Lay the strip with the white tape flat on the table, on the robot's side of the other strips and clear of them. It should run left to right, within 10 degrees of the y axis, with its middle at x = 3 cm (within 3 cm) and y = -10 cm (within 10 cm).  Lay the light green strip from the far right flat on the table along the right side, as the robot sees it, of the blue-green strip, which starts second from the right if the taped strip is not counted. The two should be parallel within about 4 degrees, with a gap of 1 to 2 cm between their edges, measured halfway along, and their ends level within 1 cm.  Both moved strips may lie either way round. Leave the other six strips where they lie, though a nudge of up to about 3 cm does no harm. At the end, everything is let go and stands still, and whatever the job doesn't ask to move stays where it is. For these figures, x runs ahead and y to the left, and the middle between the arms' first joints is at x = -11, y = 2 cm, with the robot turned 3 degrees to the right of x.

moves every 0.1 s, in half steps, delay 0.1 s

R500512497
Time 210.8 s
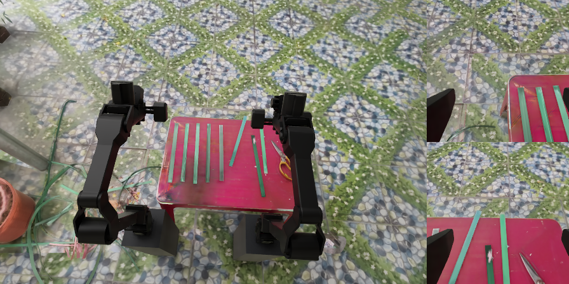C560 R562658371507562578600499492086 L447658379506564577600499493087

R497522494
R495552486489498500494
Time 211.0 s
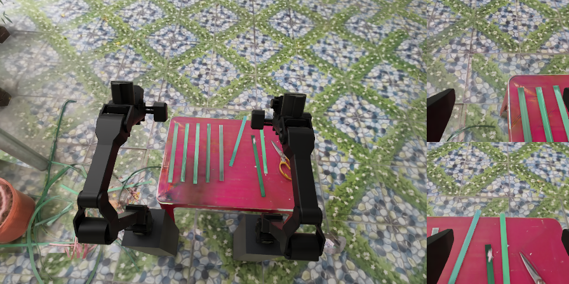C560 R562661371507562578600499492086 L447658379506564577600499493087

R492576480479498501494
R490602471457494501484
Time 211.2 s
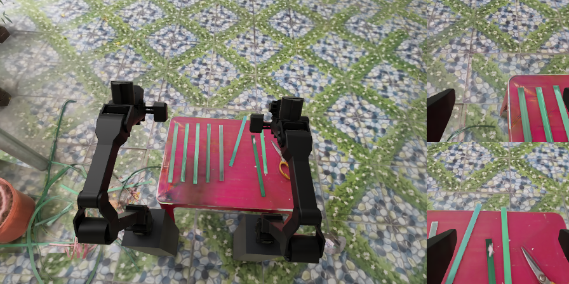C560 R561666369506566575600499493079 L447658379506564577600499493087

R488618467439492502487
R489624464426492503475
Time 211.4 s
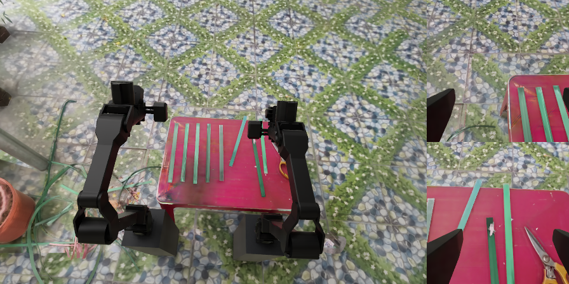C560 R560676366505577563600498495064 L447658379506564577600499493087

R488622467422490501490
R490622471428490502476
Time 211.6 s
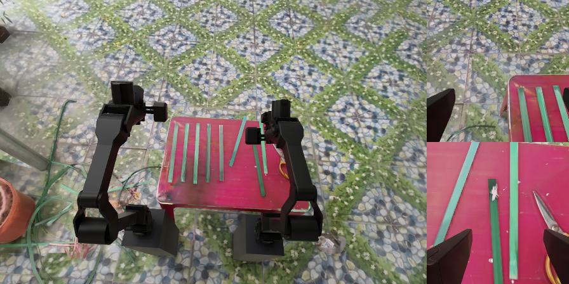C560 R559689363502591541600498499047 L447658379506564577600499493087

R491620473433492502500
R495608483455496501488
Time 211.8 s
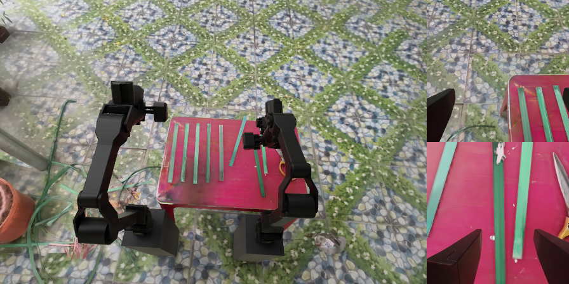C560 R558704359501599512600499503024 L447658379506564577600499493087

R496594490473496500500
R499564496492498500500
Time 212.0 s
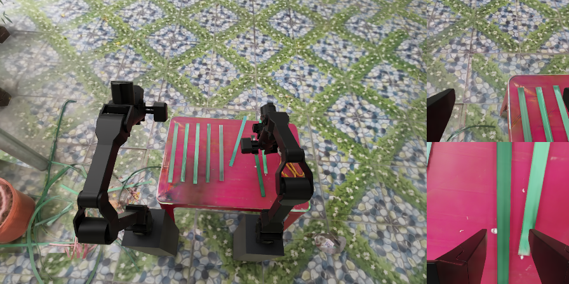C560 R558714358501600501600499504024 L447658379506564577600499493087

R501542499
R500516500
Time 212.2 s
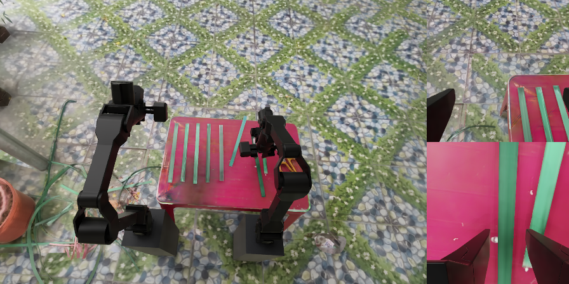C560 R558718358501600500600499505028 L447658379506564577600499493087

R500506500
hold
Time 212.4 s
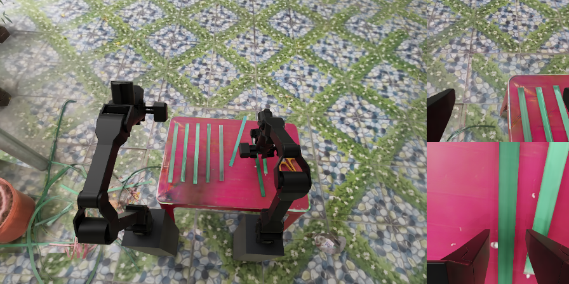C560 R558719358501600500600499505028 L447658379506564577600499493087

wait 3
R501512501
R501524501
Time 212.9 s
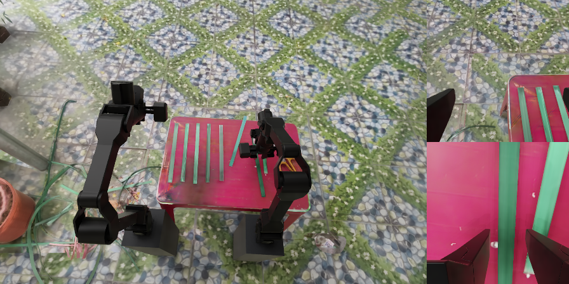C560 R558720358501600500600499505028 L447658379506564577600499493087

R500530500497500500500
R500528500
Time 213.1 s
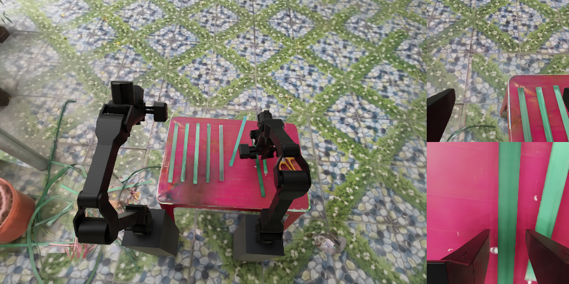C560 R558723358501600500600499505028 L447658379506564577600499493087

R500520500
R500512500
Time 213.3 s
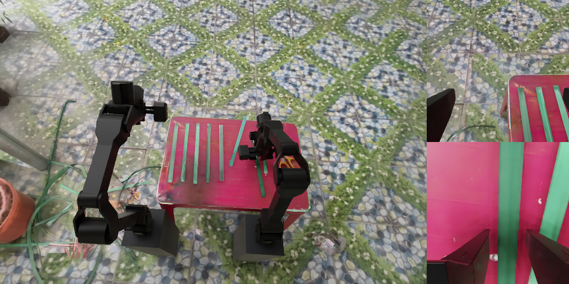C560 R558725358501600499600499505028 L447658379506564577600499493087

R500506500500500500472
R500502500500500500472
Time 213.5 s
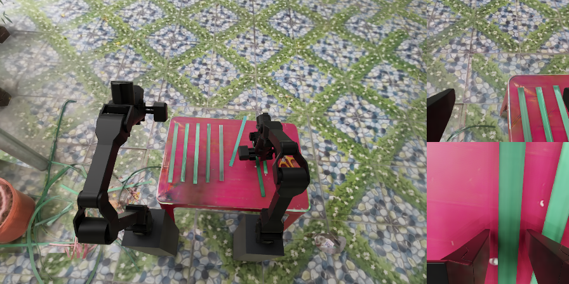C560 R558726358501600499600499505022 L447658379506564577600499493087

R499502499499500501486
R500502497500502500489
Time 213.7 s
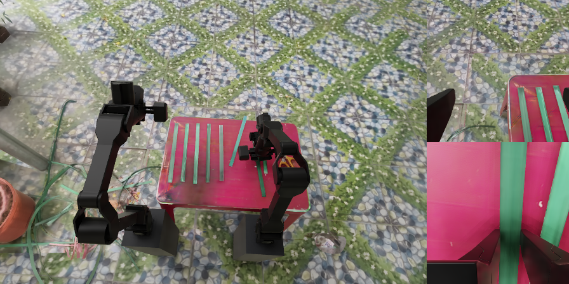C560 R558726358501600500600499505013 L447658379506564577600499493087

R500502497500500500489
R499502499500500500489
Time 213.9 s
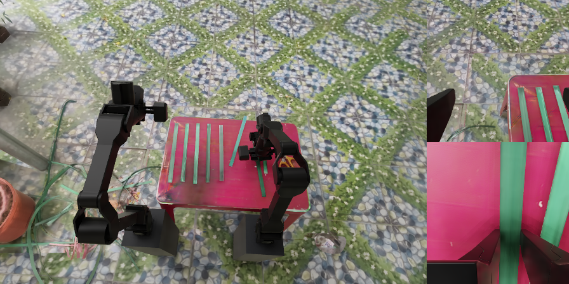C560 R558726358501600500600499505013 L447658379506564577600499493087

hold
hold
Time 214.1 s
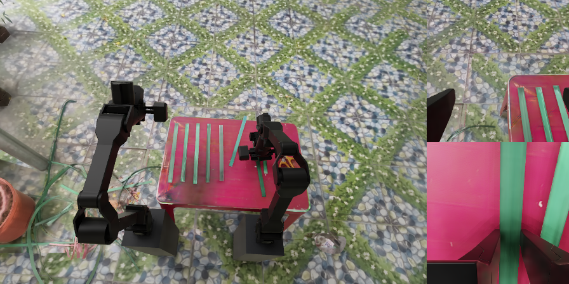C560 R558726358501600500600499505013 L447658379506564577600499493087

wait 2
R500488500
R500476500
R495456494500510500490
R489442485501520501490
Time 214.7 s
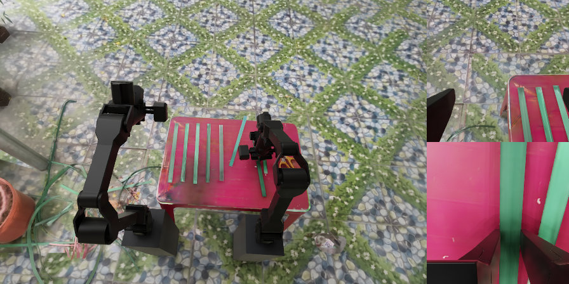C560 R558723357501600499600499504013 L447658379506564577600499493087

R473456462503542500490
R461478443503560500490
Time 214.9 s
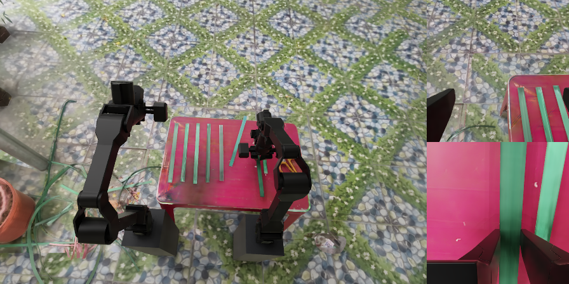C560 R555717354500600499600499491013 L447658379506564577600499493087

R458492438500576500490
R462496442501582501490
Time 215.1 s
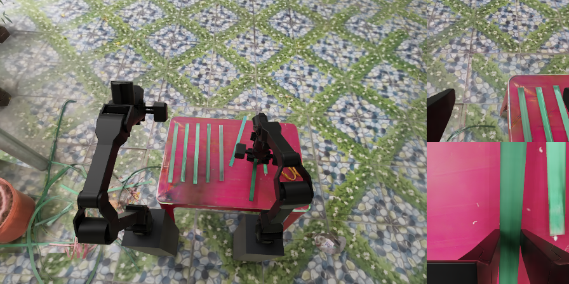C560 R551716347501600499594499466013 L447658379506564577600499493087

R462498445503582500490
R464498446501582499490
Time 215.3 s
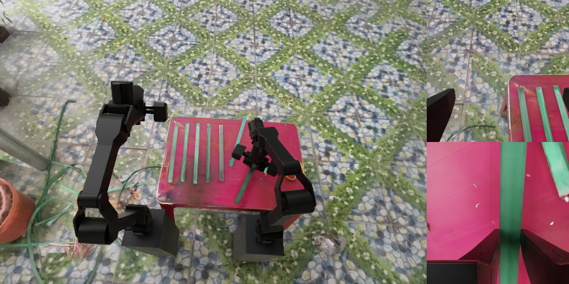C560 R547716341501600499580499440013 L447658379506564577600499493087

R464498449503582500490
R464498446501582501490
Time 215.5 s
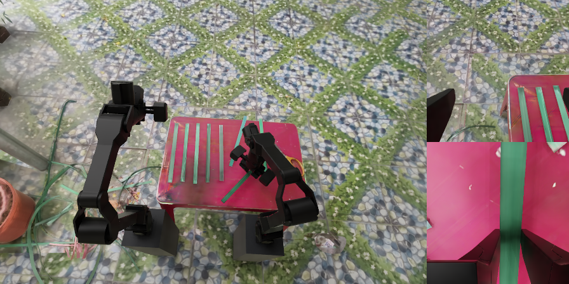C560 R543716336501600499560498420013 L447658379506564577600499493087

R461498441501582501490
R457498436501582501490
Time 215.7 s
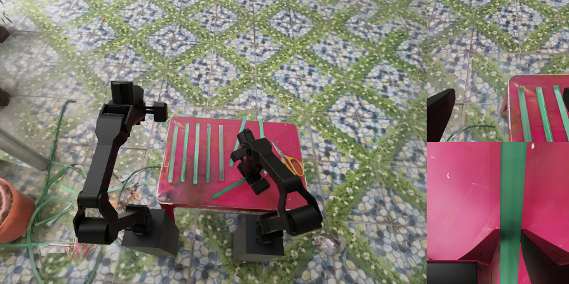C560 R539716330501600499535499406013 L447658379506564577600499493087

R461514443501566501490
R466530449500552500490
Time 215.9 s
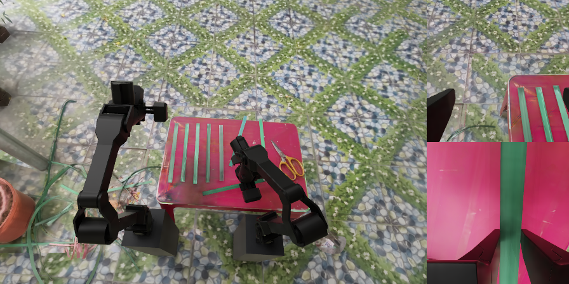C560 R536716325501600499516499401013 L447658379506564577600499493087

R481536471501528499490
R490534490503514500490
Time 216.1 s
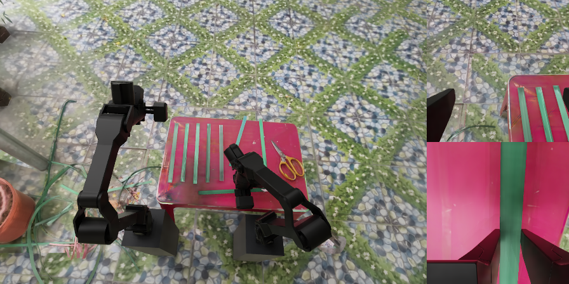C560 R533720321501600498501498400013 L447658379506564577600499493087

R497524500
R500516500
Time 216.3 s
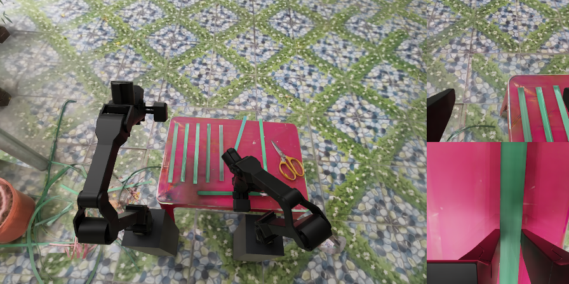C560 R532723320501600499497499400013 L447658379506564577600499493087

R499506501
hold
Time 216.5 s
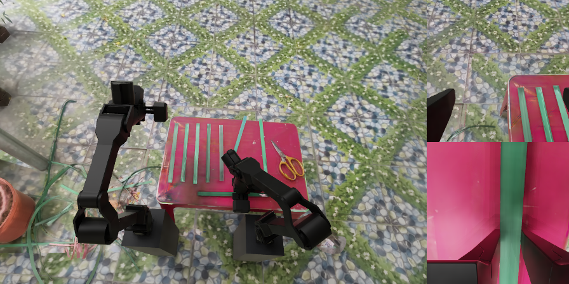C560 R532724320501600499497499400013 L447658379506564577600499493087

hold
hold
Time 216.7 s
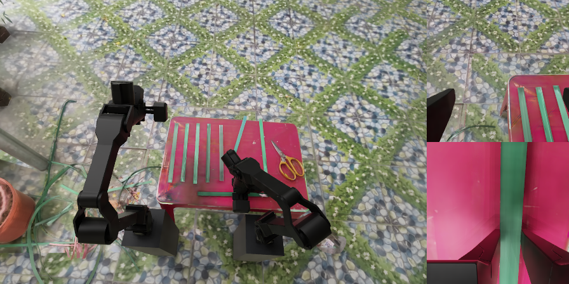C560 R532725320501600499497499400013 L447658379506564577600499493087

R500498503500500500527
R500498503500500500527
R499498501500500500523
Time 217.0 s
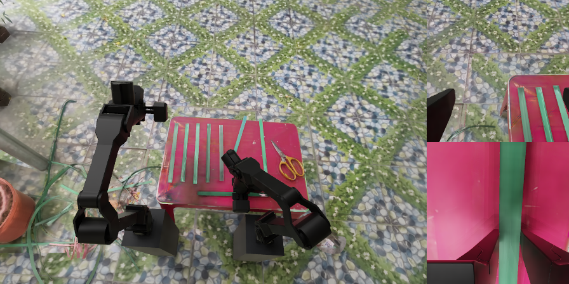C560 R532724320501600499497499400036 L447658379506564577600499493087

hold
hold
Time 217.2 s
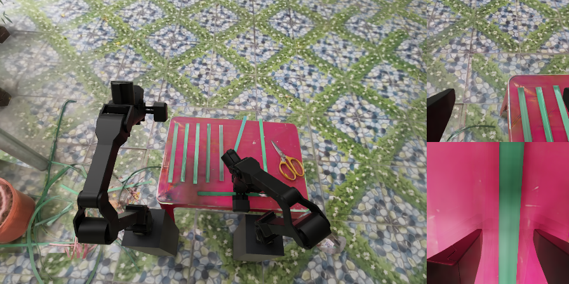C560 R532724320501600499497499400039 L447658379506564577600499493087

hold
hold
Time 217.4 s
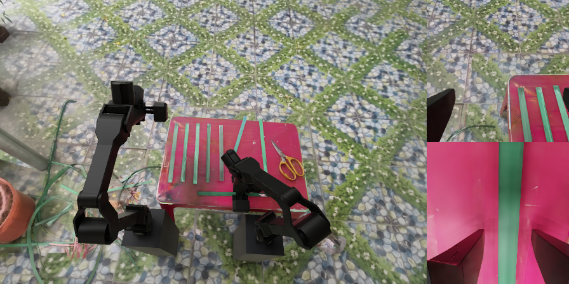C560 R532724320501600499497499400037 L447658379506564577600499493087

R501488501
R501476501
R508452514500492500500
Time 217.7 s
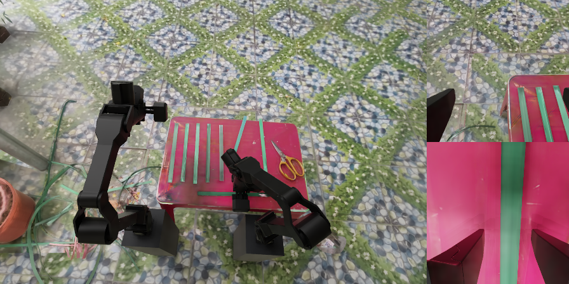C560 R532723321501600499497499400037 L447658379506564577600499493087

R515436527500486500500
R532450558501464501500
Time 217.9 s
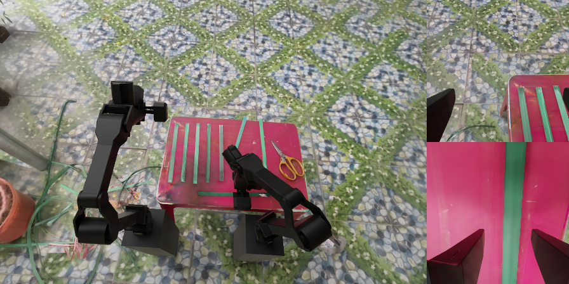C560 R534716323501600499501499400037 L447658379506564577600499493087

R548472581500446500500
R555490594500428500500
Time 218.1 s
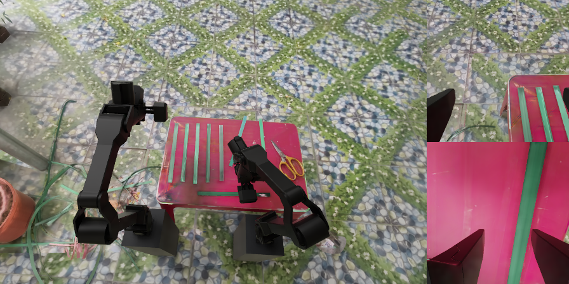C560 R538713331501600499520499402037 L447658379506564577600499493087

R552496591500418500500
R549498585500416500500
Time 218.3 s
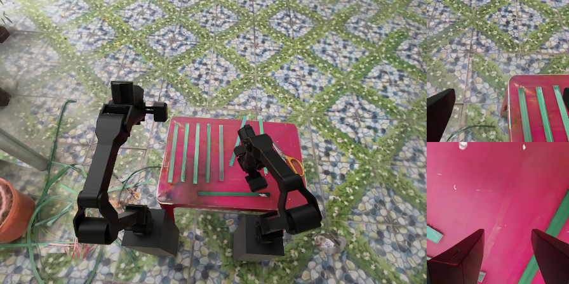C560 R542713338501600499538499408037 L447658379506564577600499493087

R547498582499414499500
R547500582499416499500
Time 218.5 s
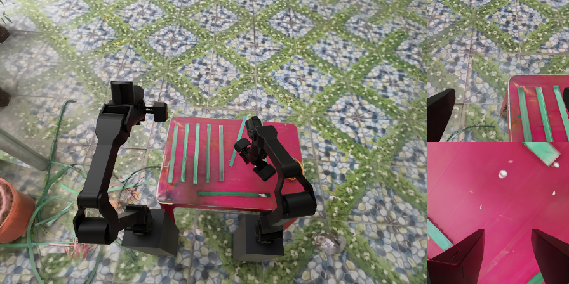C560 R547713346501600499564499423037 L447658379506564577600499493087

R549500585500416500500
R553508592500418500500
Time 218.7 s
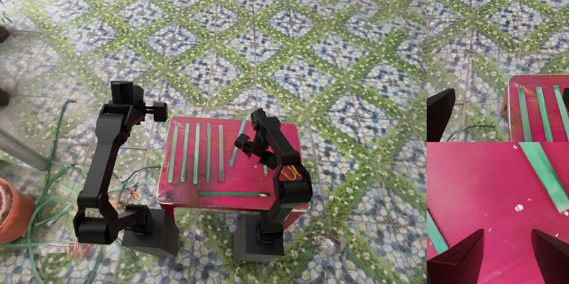C560 R552713354501600499583499445037 L447658379506564577600499493087

R557512600501418499500
R553522592500438500500
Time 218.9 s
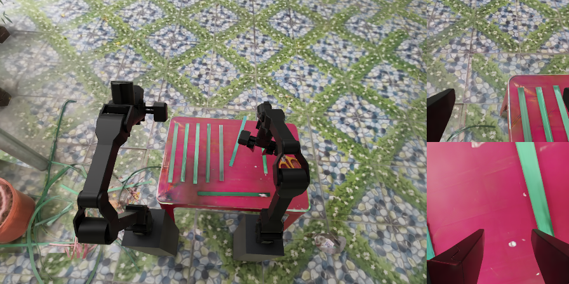C560 R558714364501600499595499470037 L447658379506564577600499493087

R547526582500458500500
R533520556500482500500
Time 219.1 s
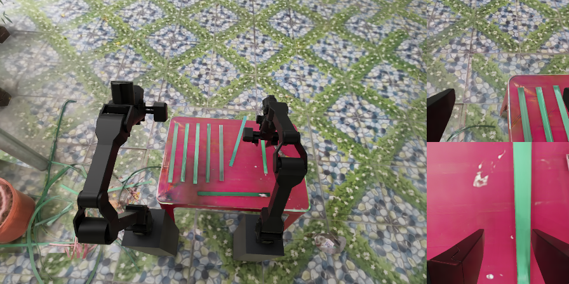C560 R563717373501600499600499490037 L447658379506564577600499493087

R520512536500492500500
R509506516
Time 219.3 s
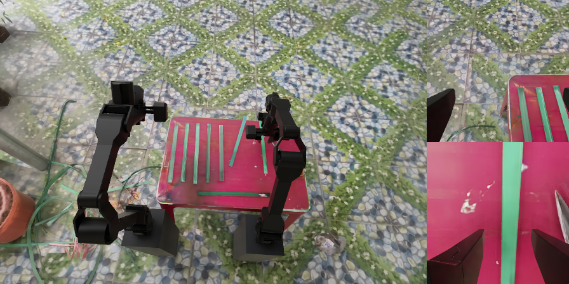C560 R566719379500600499600500496037 L447658379506564577600499493087

R503502506
hold
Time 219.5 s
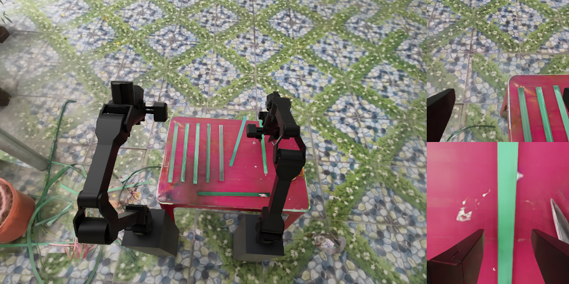C560 R567719379500600499600500496037 L447658379506564577600499493087

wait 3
R500514500
R500526500
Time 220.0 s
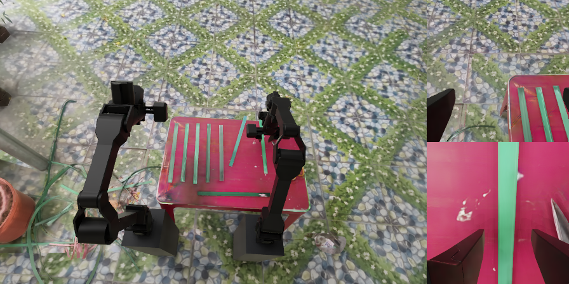C560 R567720379500600499600500496037 L447658379506564577600499493087

R500532500
R500532500
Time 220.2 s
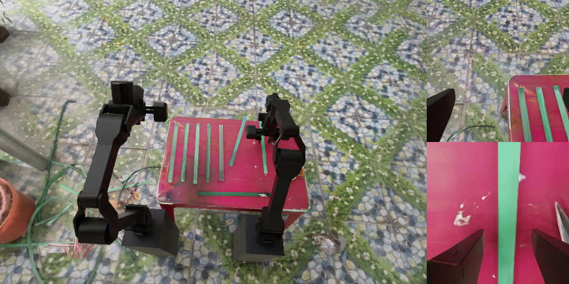C560 R567723379500600499600500496037 L447658379506564577600499493087

R500522500
R500516500
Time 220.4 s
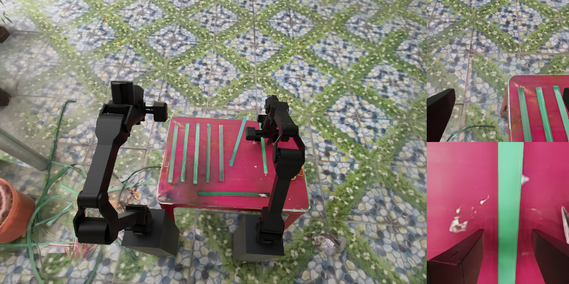C560 R567725380500600499600500496037 L447658379506564577600499493087

R500506500501500499463
R500504497499500499463
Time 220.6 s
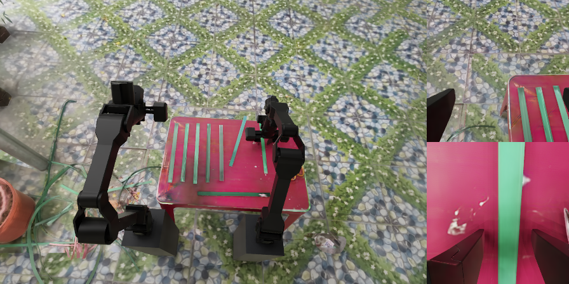C560 R567726380501600500600499496023 L447658379506564577600499493087

R497506497500500500477
R501496499500500500489
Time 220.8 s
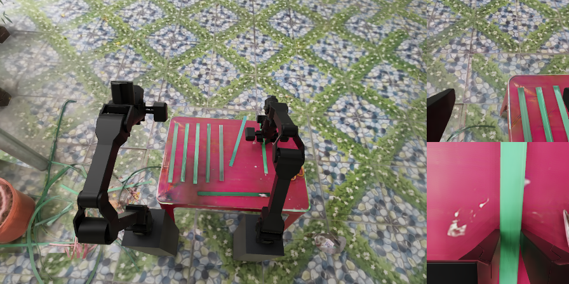C560 R567726380501600500600499496012 L447658379506564577600499493087

R502498496499500501489
R500500497497500500489
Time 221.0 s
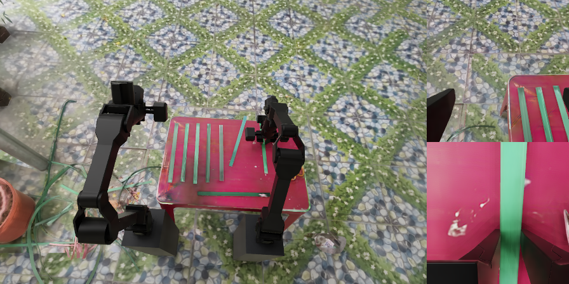C560 R567726380501600500600499496012 L447658379506564577600499493087

hold
hold
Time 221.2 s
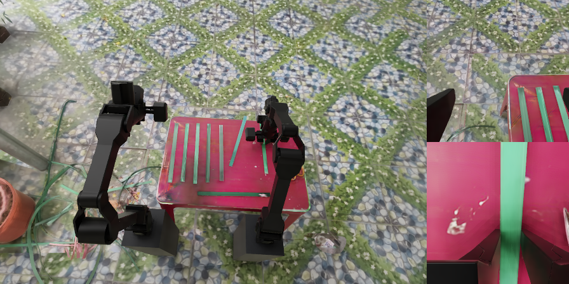C560 R567726379501600500600499496012 L447658379506564577600499493087

hold
hold
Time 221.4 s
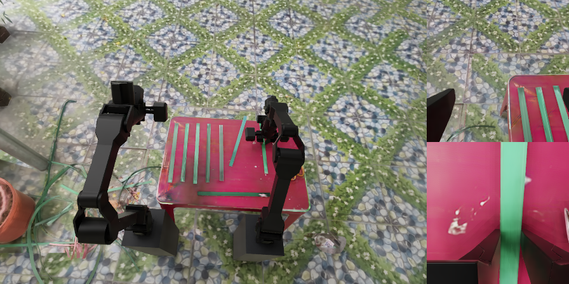C560 R567726379501600499600499496012 L447658379506564577600499493087

R499490499
R500478500
R489462502501506501490
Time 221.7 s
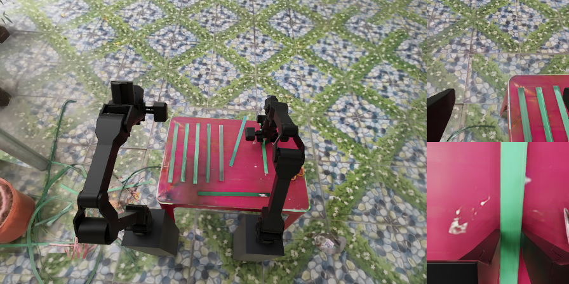C560 R567724380501600499600499496012 L447658379506564577600499493087

R473454506503510500490
R441470513503524500490
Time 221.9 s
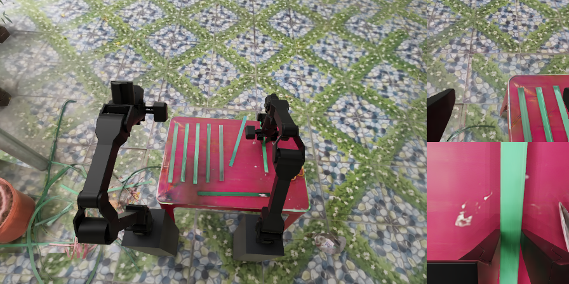C560 R565721380501600499600499494012 L447658379506564577600499493087

R417488517501534501490
R416508515500534503490
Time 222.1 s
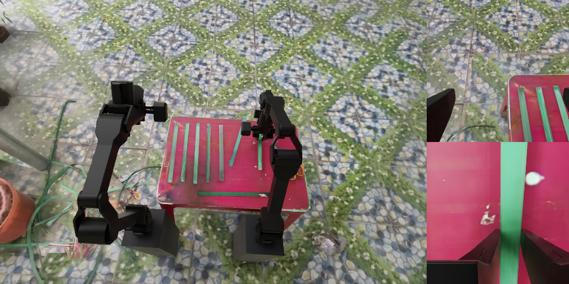C560 R559718381501600500599499486012 L447658379506564577600499493087

R426516514500528500490
R456526508500516500490
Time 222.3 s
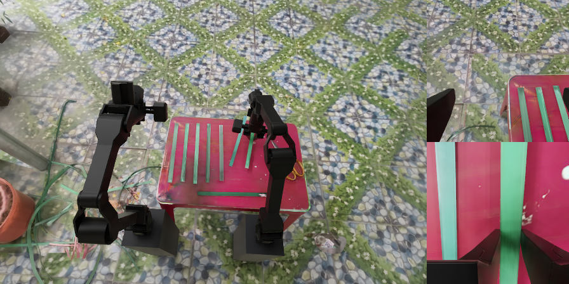C560 R550719382501600500597499474012 L447658379506564577600499493087

R479532506500508500490
R496528501
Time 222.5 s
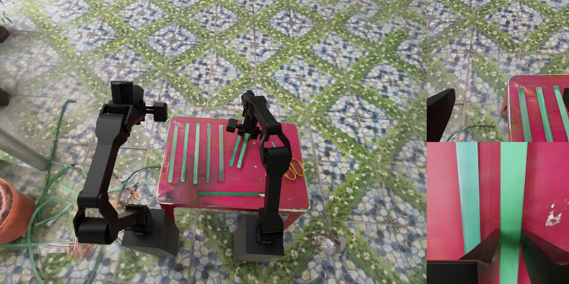C560 R546723383501600500595499469012 L447658379506564577600499493087

R497518500
R500508500
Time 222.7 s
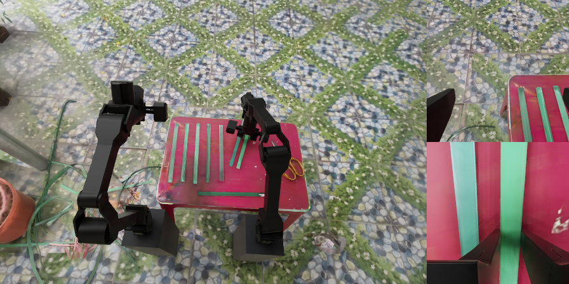C560 R546725383501600499595499469012 L447658379506564577600499493087

hold
hold
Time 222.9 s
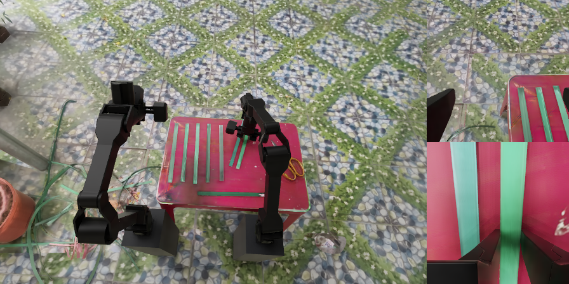C560 R546726383501600499595499469012 L447658379506564577600499493087

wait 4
R500500500500500500517
R500498500501500501517
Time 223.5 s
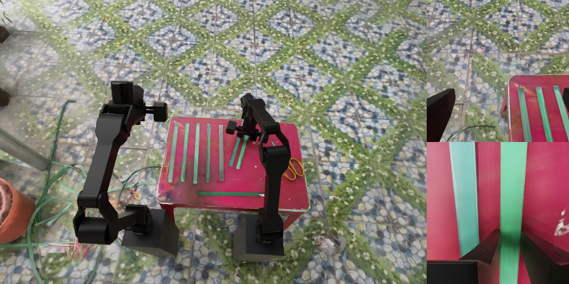C560 R546726383501600499595499469013 L447658379506564577600499493087

R500500500500500500516
hold
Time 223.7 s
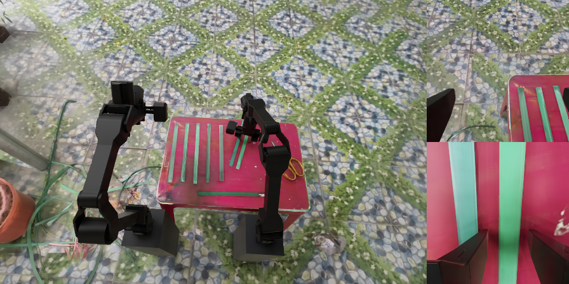C560 R546726383501600499595499469030 L447658379506564577600499493087

hold
hold
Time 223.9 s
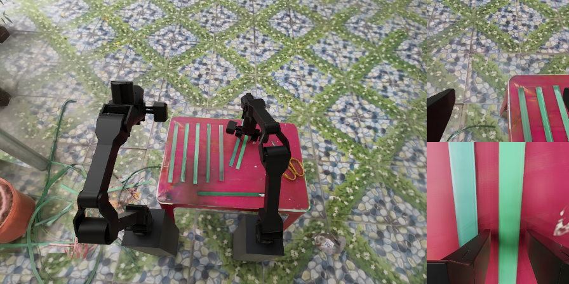C560 R546726383501600499595499469027 L447658379506564577600499493087

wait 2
R500490500
R500478500
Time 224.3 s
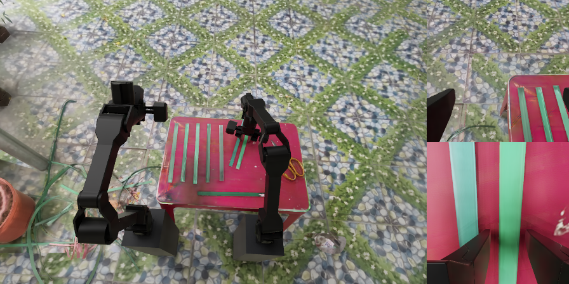C560 R546725383501600499595499469027 L447658379506564577600499493087

R501450499501500501509
R503430497501500501509
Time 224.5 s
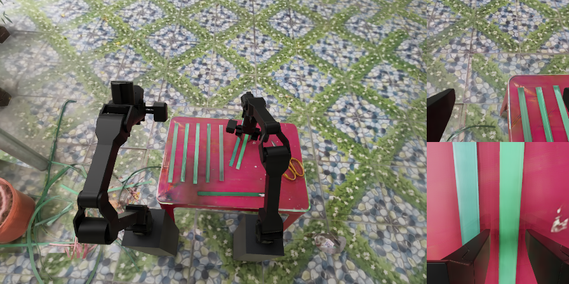C560 R546723383501600499595499469030 L447658379506564577600499493087

R509412478501500499536
R516406458501500499531
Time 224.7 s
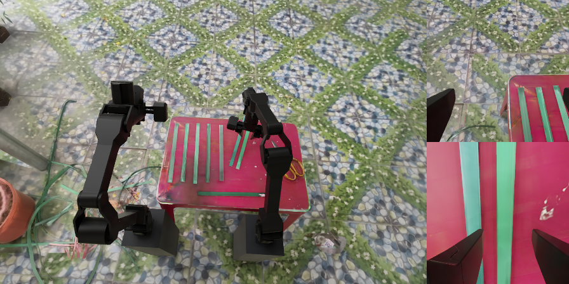C560 R546715382501600500595499468044 L447658379506564577600499493087

R519418450500500500535
R522436450500500500515
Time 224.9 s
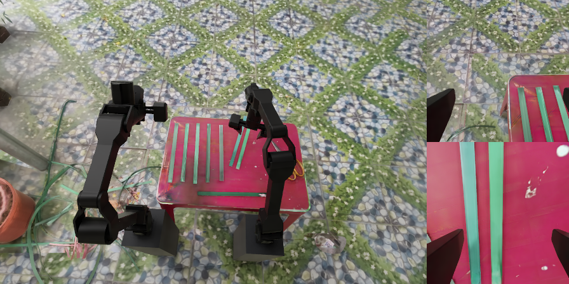C560 R548706378501600500595499468073 L447658379506564577600499493087

R514460462500500500510
R508474476
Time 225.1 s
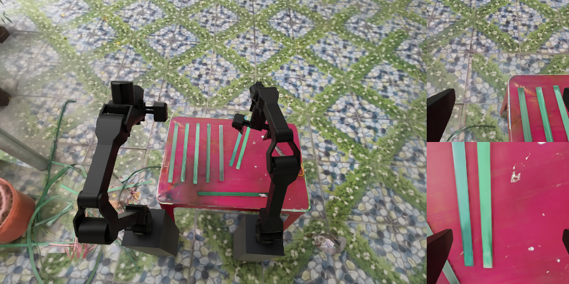C560 R550700373501600500595499468086 L447658379506564577600499493087

R503488489
R500494497
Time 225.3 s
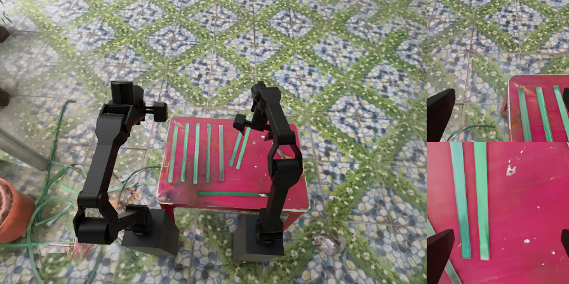C560 R551698372501600500595499468085 L447658379506564577600499493087

hold
hold
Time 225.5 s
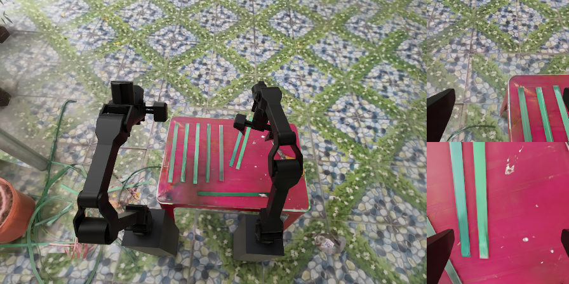C560 R551698371501600500595499468085 L447658379506564577600499493087

hold
hold
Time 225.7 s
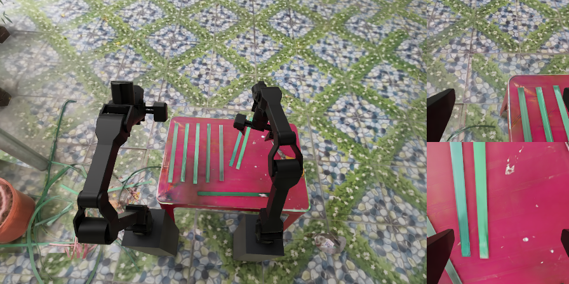C560 R551698371501600500595499468085 L447658379506564577600499493087

hold
hold
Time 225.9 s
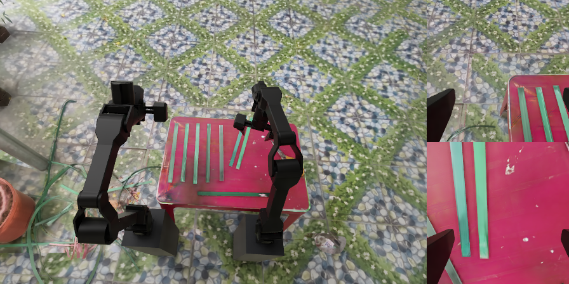C560 R551698371501600500595499468085 L447658379506564577600499493087

hold
hold
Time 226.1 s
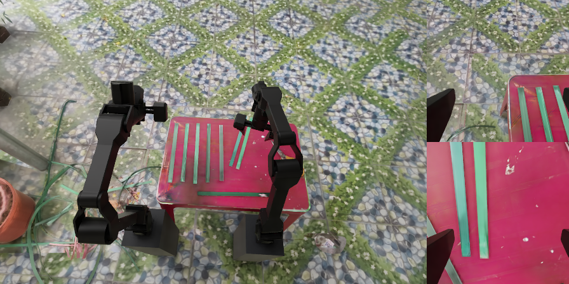C560 R551697371501600500595499468085 L447658379506564577600499493087

hold
hold
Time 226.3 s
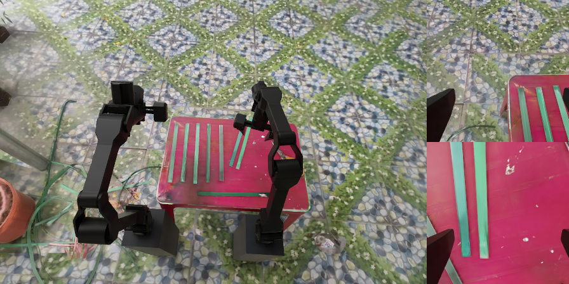C560 R551697371501600500595499468085 L447658379506564577600499493087

hold
hold
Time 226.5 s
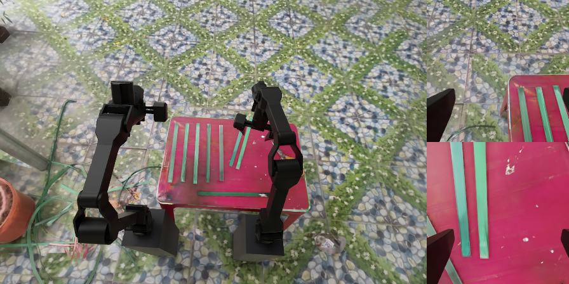C560 R551697371501600500595499468085 L447658379506564577600499493087

done
